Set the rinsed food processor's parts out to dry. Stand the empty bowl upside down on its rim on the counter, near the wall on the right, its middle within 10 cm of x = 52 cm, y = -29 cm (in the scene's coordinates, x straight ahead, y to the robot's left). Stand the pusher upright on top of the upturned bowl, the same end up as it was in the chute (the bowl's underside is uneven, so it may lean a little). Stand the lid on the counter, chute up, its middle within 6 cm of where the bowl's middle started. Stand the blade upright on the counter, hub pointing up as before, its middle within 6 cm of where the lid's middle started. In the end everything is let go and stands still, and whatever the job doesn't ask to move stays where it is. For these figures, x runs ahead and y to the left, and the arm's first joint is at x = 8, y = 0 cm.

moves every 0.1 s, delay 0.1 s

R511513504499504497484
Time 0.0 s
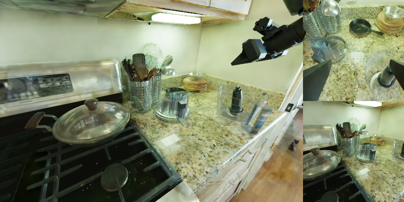C526 R583515361464562569589500546087

R521525507498508494484
R533540511497512490500
R539546513498514488500
R538545513498514489500
R535540511498513490500
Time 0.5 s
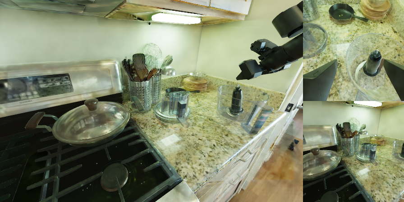C526 R597532366485569571594488531069

R525528508498509493500
R515519505499506495500
R507507502500503498500
R502502501
hold
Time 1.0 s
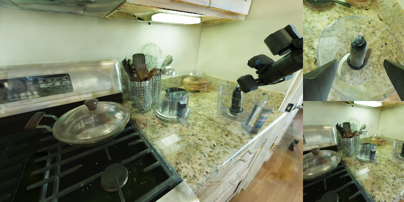C526 R606543369500571571596479520069

hold
hold
R500507507
R500513515
R500521521
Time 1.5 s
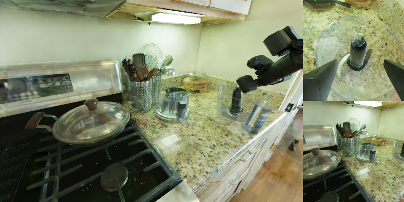C526 R606544370500571571596480520069

R501524525501500501500
R501521522
R500517518
R499512511
R500507507
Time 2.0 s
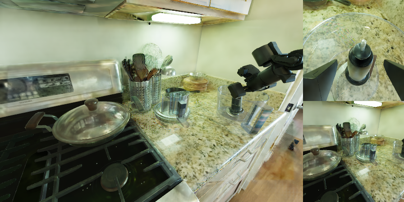C526 R606554380500570571596481520069

R500502503
hold
hold
hold
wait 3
R500500500500500500460
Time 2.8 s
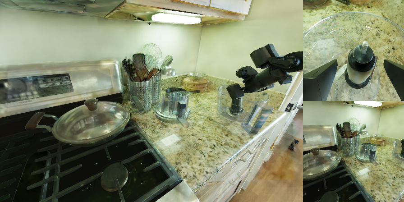C526 R606555381500570571596481520069

R501500501500500500460
R501500500500501500460
R500501500500500500464
R500501500500500500466
R501500500500500500466
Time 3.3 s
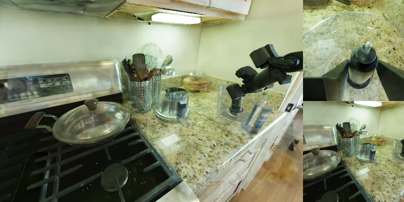C526 R606555382499570571596481520035

R500500500500500500466
R499492500
R498484500
R497472500500500502490
R496461500501500504490
R495450500501500508490
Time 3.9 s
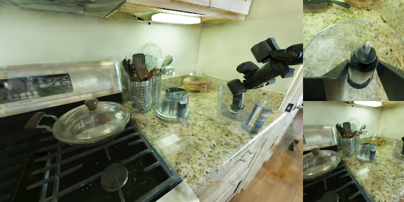C526 R606549382499571571596482520035

R495444501501500511490
R488445507501498512490
R481451513501497511490
R469467525500494507490
R461479533500493505490
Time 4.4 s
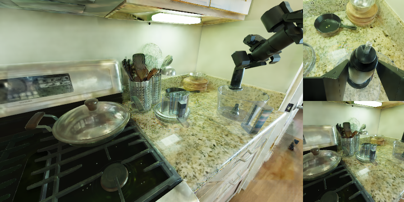C526 R600524386486569571598498522035

R456497541500492502490
R454508544499492501490
R460522545499493500490
R465531544499495500490
R472541541500496500490
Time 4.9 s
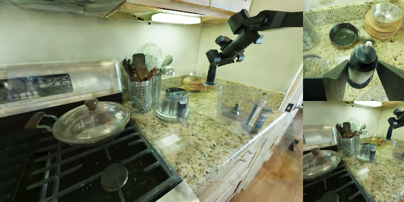C526 R579529407476570567594501533035

R478548539
R485551534
R488551530499499500490
R491544521
R494536515
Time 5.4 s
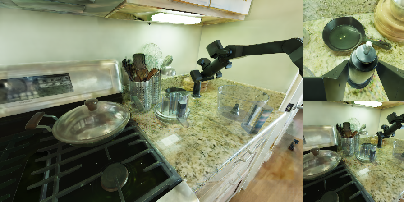C526 R571555423474571565593501536035

R496525507
R498516503
R500507501
R499505500
R499504500
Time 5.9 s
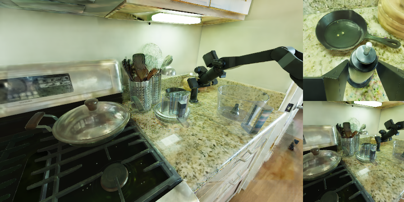C526 R570564426474570566593501536035

R499503499
hold
R500502500
R500503500
R499503499
R500503499
hold
R501502500
hold
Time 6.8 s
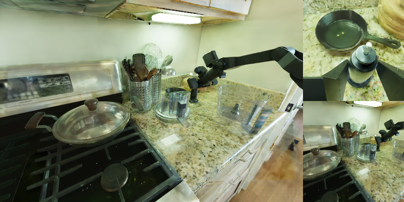C526 R570564427474570567593500536035

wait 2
R500501499500500500518
R499501499500500500518
R500502500500500500518
R500497501
R499495501
R500496501
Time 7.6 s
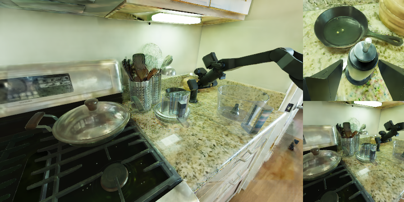C526 R570566426474571565593501536052

hold
R502489495500501501500
R503479489500502502500
R508471479499506507500
R512467472498510511500
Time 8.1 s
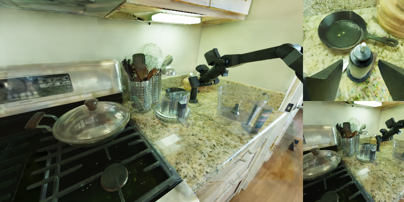C526 R571560423474570566594503534052

R517468462496517519500
R520469455494522524500
R521474450492527531500
R522476449492529535500
R520482450491529537500
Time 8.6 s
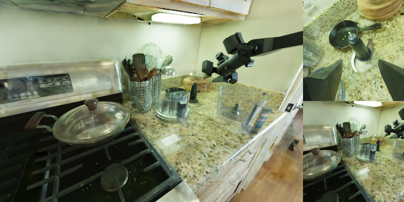C526 R579543403472565570591542497052

R519484452491529537500
R517488454491529538500
R517491455491528538500
R516497457490526539500
R517498458490526539500
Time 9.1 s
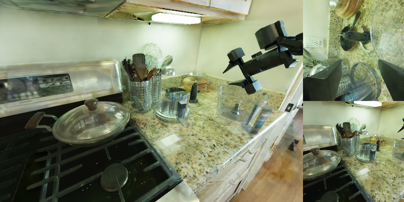C526 R587535379471558576535581452052

R518503458490526540500
R519506457491526540500
R521512456490526540500
R523514456491525540500
R527519455491525540500
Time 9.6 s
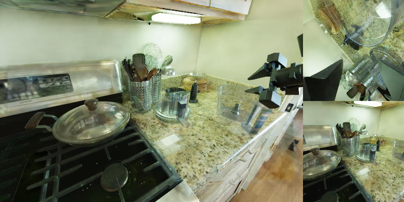C526 R596537357470550581454567442052

R530522454492526539500
R529522458493524535500
R526521462495521531500
R519516474497515521500
R512511482498510513500
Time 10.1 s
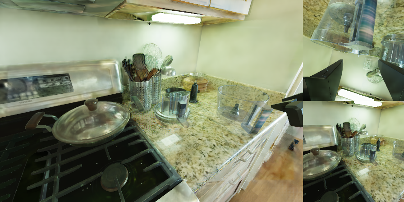C526 R610545336477543588407519467052

R506504492499504506500
R503502498
hold
hold
hold
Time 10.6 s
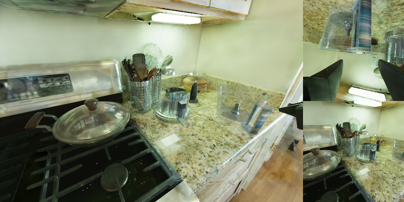C526 R612546333478541589404510472052

hold
R499513502500498499500
R498526504500495499500
R496536509500492500500
R494539512501491500500
R491535519502491501500
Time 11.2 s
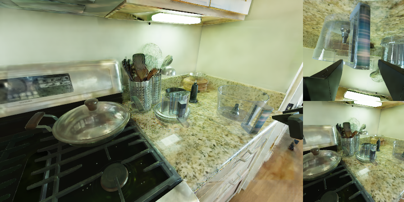C526 R611557336472541587407511465052

R489529524502492501500
R482519519502492501500
R477514513502491501500
R470509502501490500500
R466503495501488501500
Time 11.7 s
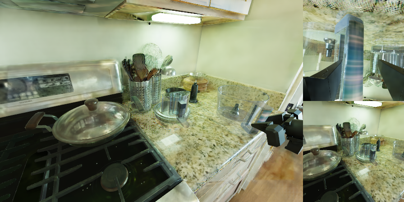C526 R603569344459539582413511451052

R471501494500489501500
R480500496501491501500
R492500498501495501500
R499500499
hold
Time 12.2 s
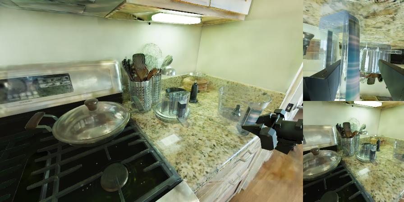C526 R593570342447538576421510440053

hold
hold
hold
R500500500500500500460
R500501500500500500460
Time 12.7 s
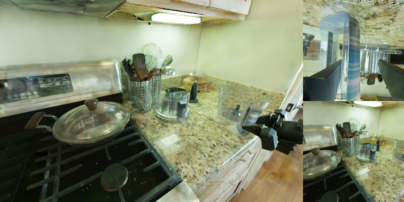C526 R593570342447538576421510440045

R500501500500500500463
R500501500500500500482
R501501500500500499483
R500501499499500499483
R501501500500500500483
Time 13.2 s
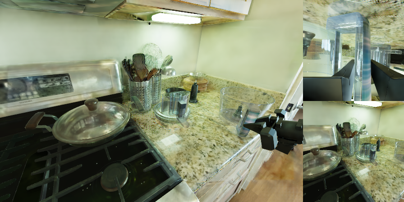C526 R593569342447538576421510440018

R500494502502499499490
R500488504504499498490
R501480509509500493490
R503475513514500489490
R507473520519501483490
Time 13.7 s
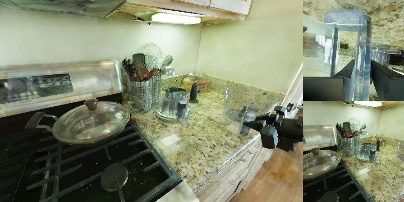C526 R593567344448538577423518439016

R509472524522501480490
R510471526525502476490
R512473527524503474490
R515475527523504472490
R516475526522505471490
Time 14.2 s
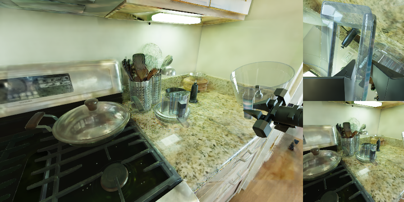C526 R599558355462526589439565455016

R517480522519506470490
R518482520518507470490
R519488517516506469490
R520492515514506469490
R522493513512507468490
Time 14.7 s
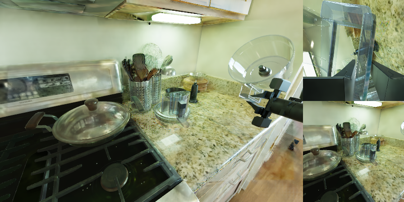C526 R608553365480515597481596481016

R523495513510507467490
R523495515509507466490
R523494517508507466490
R523493524507507466490
R526494530506508467490
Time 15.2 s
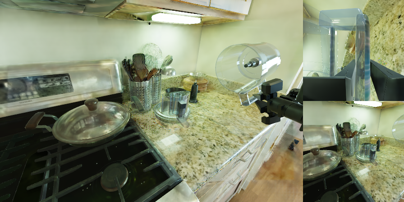C526 R619554373496509599538592493014

R527493537505508467490
R527494540504508467490
R530494542503509467490
R532493541502509467490
R534493540500509466490
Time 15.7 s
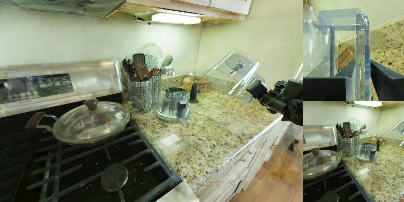C526 R633556391511504599582557489014

R535494540499509467490
R536495536499509468490
R535495533499509470490
R529500525499508476490
R522505518499506482490
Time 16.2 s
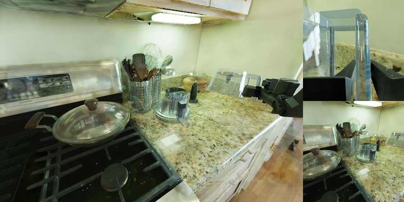C526 R651558408525499597597505475014

R514511507499503489490
R509514501499501495490
R506517497499500498490
R506519496498500499490
R505517497
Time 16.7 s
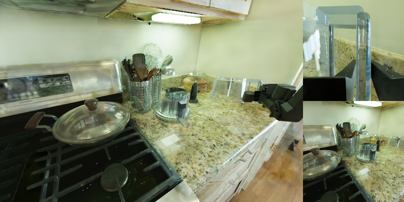C526 R657565410528498596596491472014

R504511498499500500490
R502506499
R502502500
hold
hold
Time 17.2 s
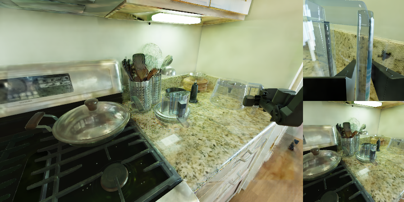C526 R658570409527499596596491473014

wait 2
R501499500500500500537
R501500500500500500537
R501500500500500500532
R499499500500500500510
hold
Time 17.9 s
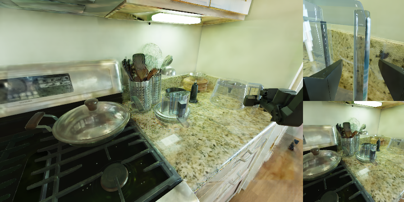C526 R659570409528499596596491472052

hold
hold
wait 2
R498498493496500502500
R496498484492500504500
R486495475488499506500
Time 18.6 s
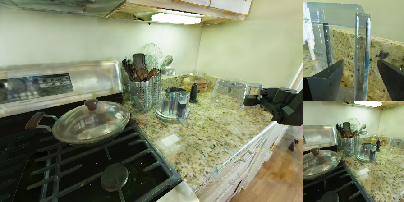C526 R659570407528503596596491473050

R478493471486499507500
R465487469486498506500
R455487469487497505500
R445486469488495504500
R440484470489494504500
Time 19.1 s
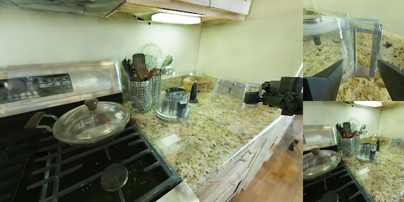C526 R642563393523527594597495478050

R439485471488494503500
R437486473488493503500
R436486474488491503500
R436485475488490503500
R435487477487489502500
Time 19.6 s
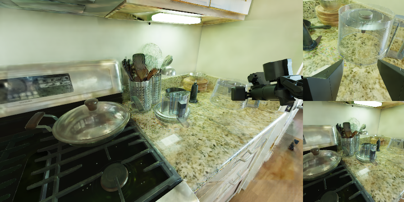C526 R610556379509547588600496492050

R434488478487488501500
R433489479488488501500
R433491479488488500500
R433492480488489499500
R433492481489490499500
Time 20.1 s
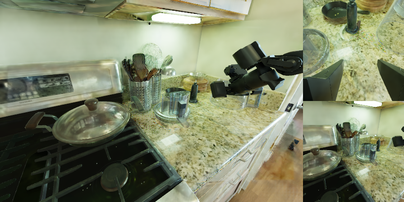C526 R577550368491565576599498513050

R433494482489492499500
R433495482489493499500
R441495484491495499500
R450498486492497498500
R465498492495498499500
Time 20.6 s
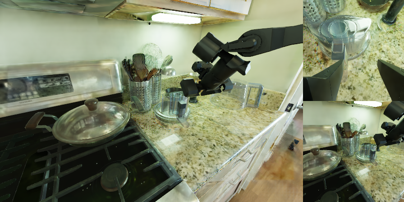C526 R545548359485577561597499525050

R477498494496499499500
R491500498
R497500499
hold
hold
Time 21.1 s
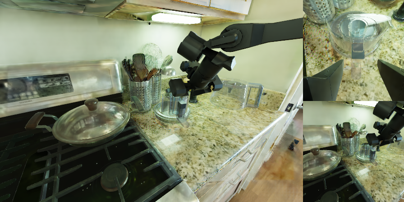C526 R537547358486581557596498526050

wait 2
R498509506502500501500
R496518511
R495524517502499501500
R495526520502499501500
R495523517
R496518514
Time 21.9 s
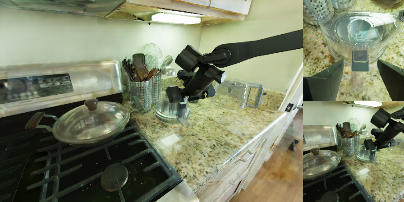C526 R535557364484579560596499527050

R497510508
R498507505
R499502502
hold
hold
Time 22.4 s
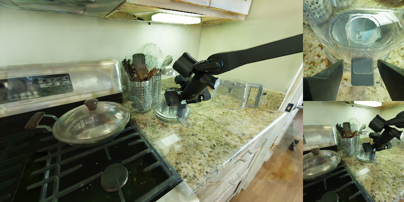C526 R534562368484578560596499527050

hold
R500500501500500500460
R500500500500500500460
R500500500500500500465
R500500500500500499477
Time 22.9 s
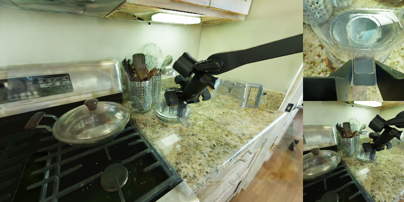C526 R534562368483579560596500527024

R500500500500500500478
R501501500500500500478
R504493499
R505485498501499500490
R517476496503497501490
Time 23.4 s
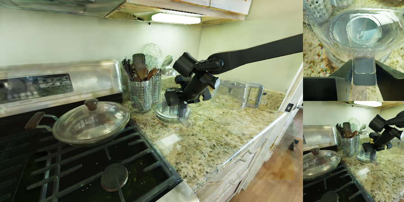C526 R535561367484579559596499528024

R526468495505496502490
R541470492506496503490
R552475490506498503490
R562486487505501502490
R565491486505503502490
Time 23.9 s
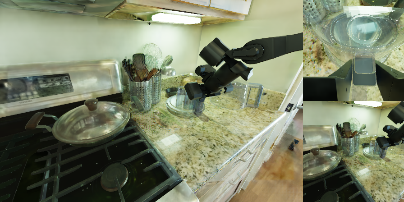C526 R554551363480576562595499532024

R567496485504505502490
R567497485503506502490
R564499487503506501490
R561502487504506501490
R552509489504506501490
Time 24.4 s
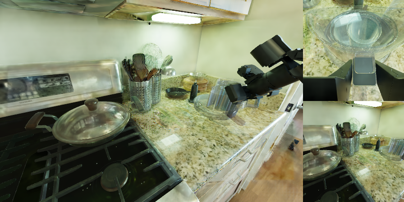C526 R587550355485573567597499523024

R543514491503505502490
R529516495503505502490
R519518497503504501490
R509513499503502501490
R505509501
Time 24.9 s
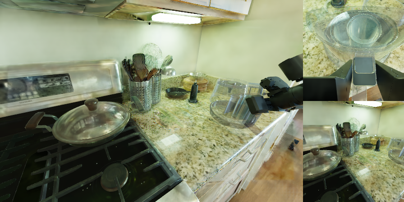C526 R604560350489571570599500515024

R501502501
R499499502
hold
hold
hold
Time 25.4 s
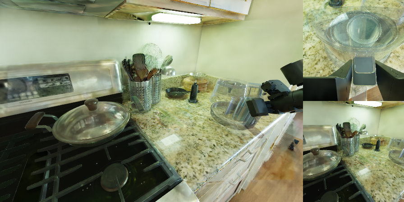C526 R605561351489569571599500515024

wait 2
R500499500500501500518
R500499501501501500518
R499499501501500500517
hold
R500502498
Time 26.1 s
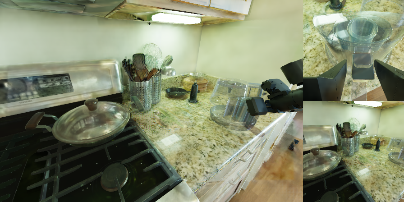C526 R605561351489568573599500515040

hold
hold
hold
R501495500505499500500
R501490500510499502500
R501486500515499503500
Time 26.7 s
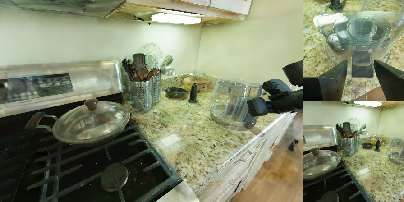C526 R605560351488565575599500515039

R501485500516498503500
R501489500512498501500
R500492500509499501500
R499496500504500501500
hold
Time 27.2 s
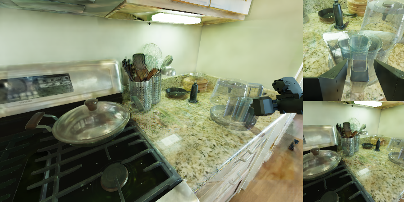C526 R605554351485548586598500518039

hold
hold
hold
R500500502500502500500
R499501504500504500500
R499499505500505500500
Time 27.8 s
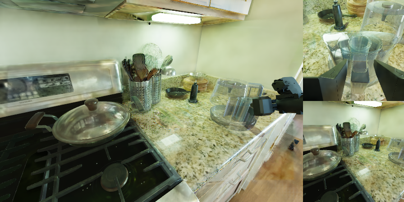C526 R605554352486548587599500516039

R499499504500504500500
R499499502
hold
hold
hold
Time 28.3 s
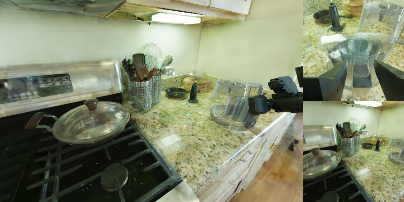C526 R604554353490547587599500512039

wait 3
R500500500500500500461
R500501500500500500461
R500500500500500500476
R500501500500500500484
R501500500500500500484
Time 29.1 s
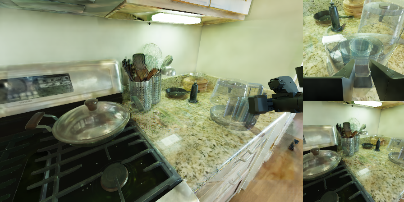C526 R604554353490547588599500512017

R500500500500500500484
hold
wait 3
R500491500
R500481500501500500490
R500468500502500500490
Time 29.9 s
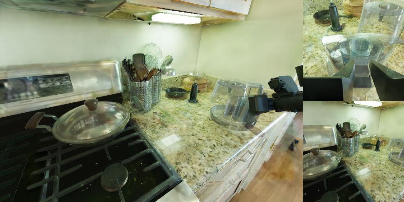C526 R605553353490548587599499512017

R500461501503500500490
R500456500504500501490
R500456500504500501490
R505456493503502501490
R509456486503502500490
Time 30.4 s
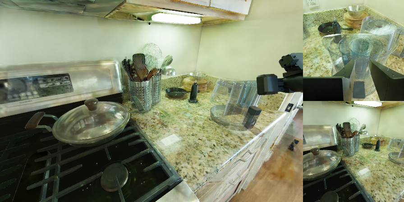C526 R605534353490544589599500511017

R513467479502503500490
R515474475502503500490
R513484478
R510491483
R505496492
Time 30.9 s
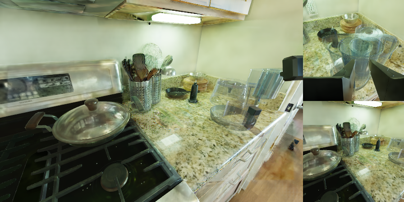C526 R610521343494543590600499508017

R502496497
R500497500
R500497500
R499497500
R500498500
hold
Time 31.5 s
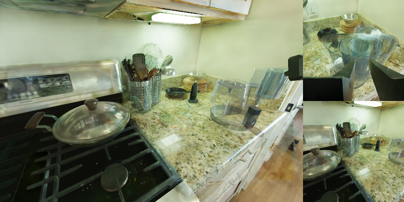C526 R611521342493542590600499508017

hold
hold
hold
R502499515
R505499530
R508498547501501500490
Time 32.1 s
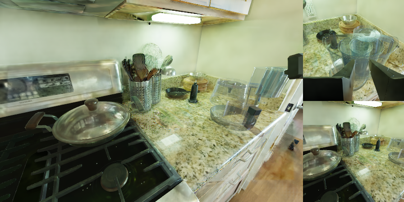C526 R612520345494541591600500507017

R509500556
R512500563500502500490
R512498566
R512498568500502500490
R513499568
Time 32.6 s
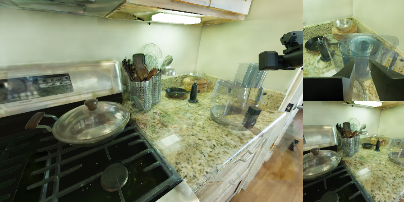C526 R618521375496542590600500504017

R513499567500502500490
R513500566
R510503559500501500490
R509506551501501500490
R507511536
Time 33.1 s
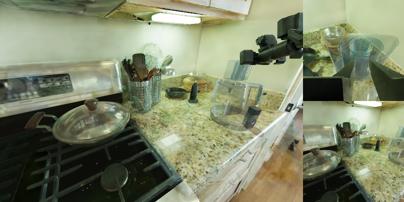C526 R624523407499543590600500501017

R504514524500501501490
R502513512
R501512506
R501508501
R500505501
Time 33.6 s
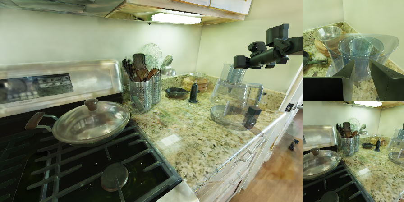C526 R626529416499543590600500500017

R500505500
R500504500
R501504500
R501504500
R500504500
R500503500
R500503500
R501502500
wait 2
R500501500500500500540
R500501500500500499540
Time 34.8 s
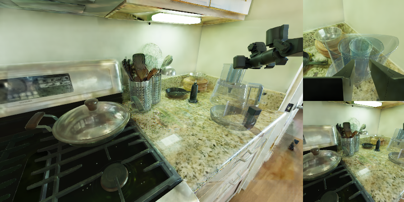C526 R625529416499542591600501501019

R500501500500500499540
R500498500500500500519
R501498500
hold
hold
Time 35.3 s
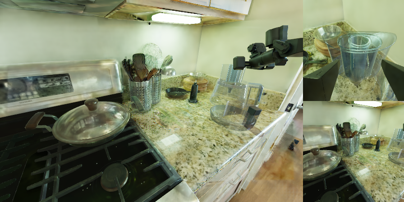C526 R626530416499543590600500500062

hold
hold
R498496492
R497492483
R486494477498496500500
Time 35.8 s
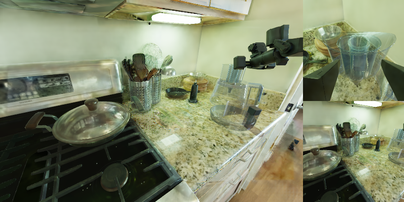C526 R625529414500543590600500500062

R477497475496494500500
R460506482493490499500
R450514489491489499500
R442523501490488499500
R440531509489488498500
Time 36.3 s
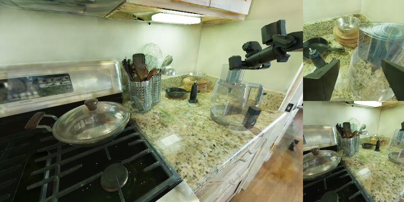C526 R608531406487551585599500514062

R441534516490488498500
R443535519490489497500
R452532518490491497500
R458527515491493497500
R471519510493495498500
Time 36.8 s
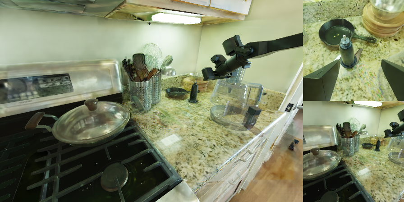C526 R580547413476566571595500532062

R481512507496497499500
R492505503
R498502501
hold
hold
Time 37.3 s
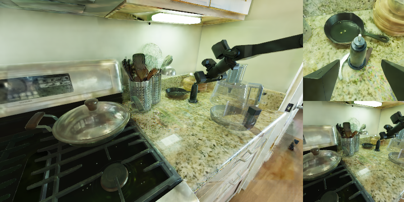C526 R574552415474570566593501536062

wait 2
R498507507
R495514514
R492522521
R491522525
R492521522
R493517517
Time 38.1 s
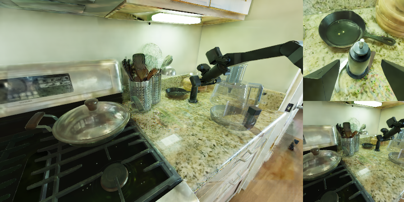C526 R571561423474570566593501536062

R495510511
R497506507
R498502503
hold
hold
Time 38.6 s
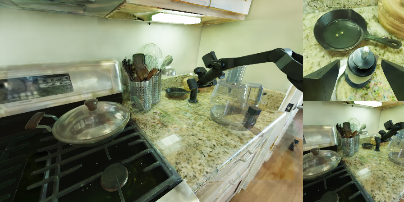C526 R570565428474570566593501536062

hold
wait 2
R501499500500500500460
R501500500500500500460
R500501500499500500460
R501500501500500500465
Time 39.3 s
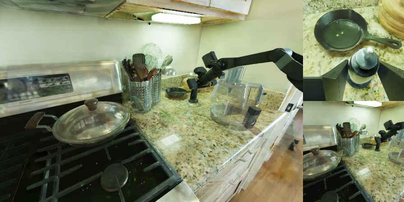C526 R569565428474570566593501536036

R500500500500500500466
R499500499500500500466
R497494496
R497485495
R487481485500497500490
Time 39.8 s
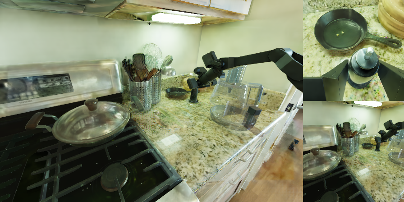C526 R569564427474571565593501536036

R480481476501495500490
R466487463501491500490
R459493454500489500490
R452496450501487500490
R448499449501486500490
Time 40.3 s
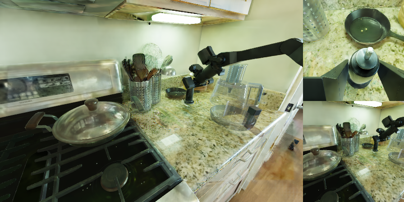C526 R555559410466572561588501548036

R450500452501487501490
R453503455500487501490
R465507466501490501490
R474511475501493500490
R487514487500496500490
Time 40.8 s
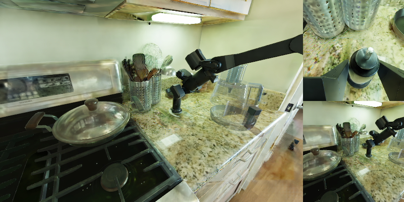C526 R532561389454571553576501565036

R494513495
R500508500
R499504500
R499502500
hold
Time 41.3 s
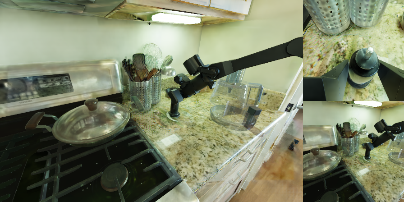C526 R530565387452570552574501567036

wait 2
R500501500500500500528
R500501500500500500528
R500501500500500500526
R500500500500500500506
hold
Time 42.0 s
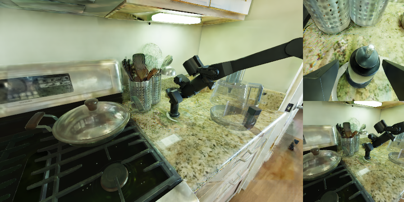C526 R530566387452571552574501567063

hold
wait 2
R506486494
R511475487
R518462480
R522456477
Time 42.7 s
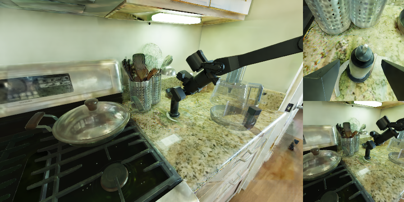C526 R533559383452571552574501567062

R521457476
R518460479
R512473486
R508482491
R504493496
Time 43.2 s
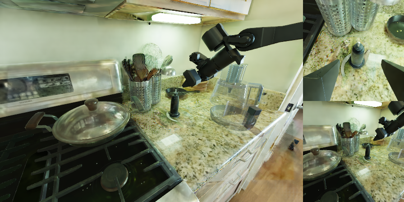C526 R541540374452571552574501567062

R501497499
hold
hold
hold
hold
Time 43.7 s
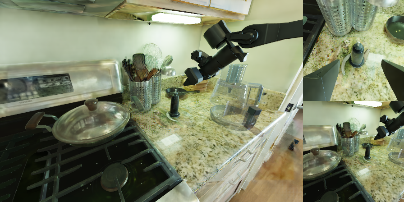C526 R542539374452571552574501567062

hold
hold
hold
hold
hold
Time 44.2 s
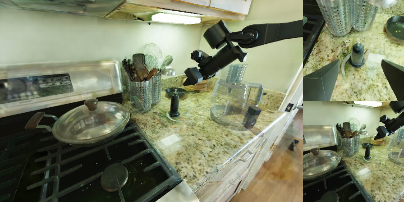C526 R542539374452570552574501567062

hold
hold
hold
hold
hold
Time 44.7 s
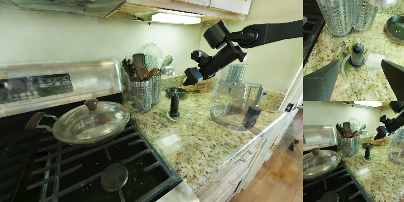C526 R542539374452570552574501567062

done
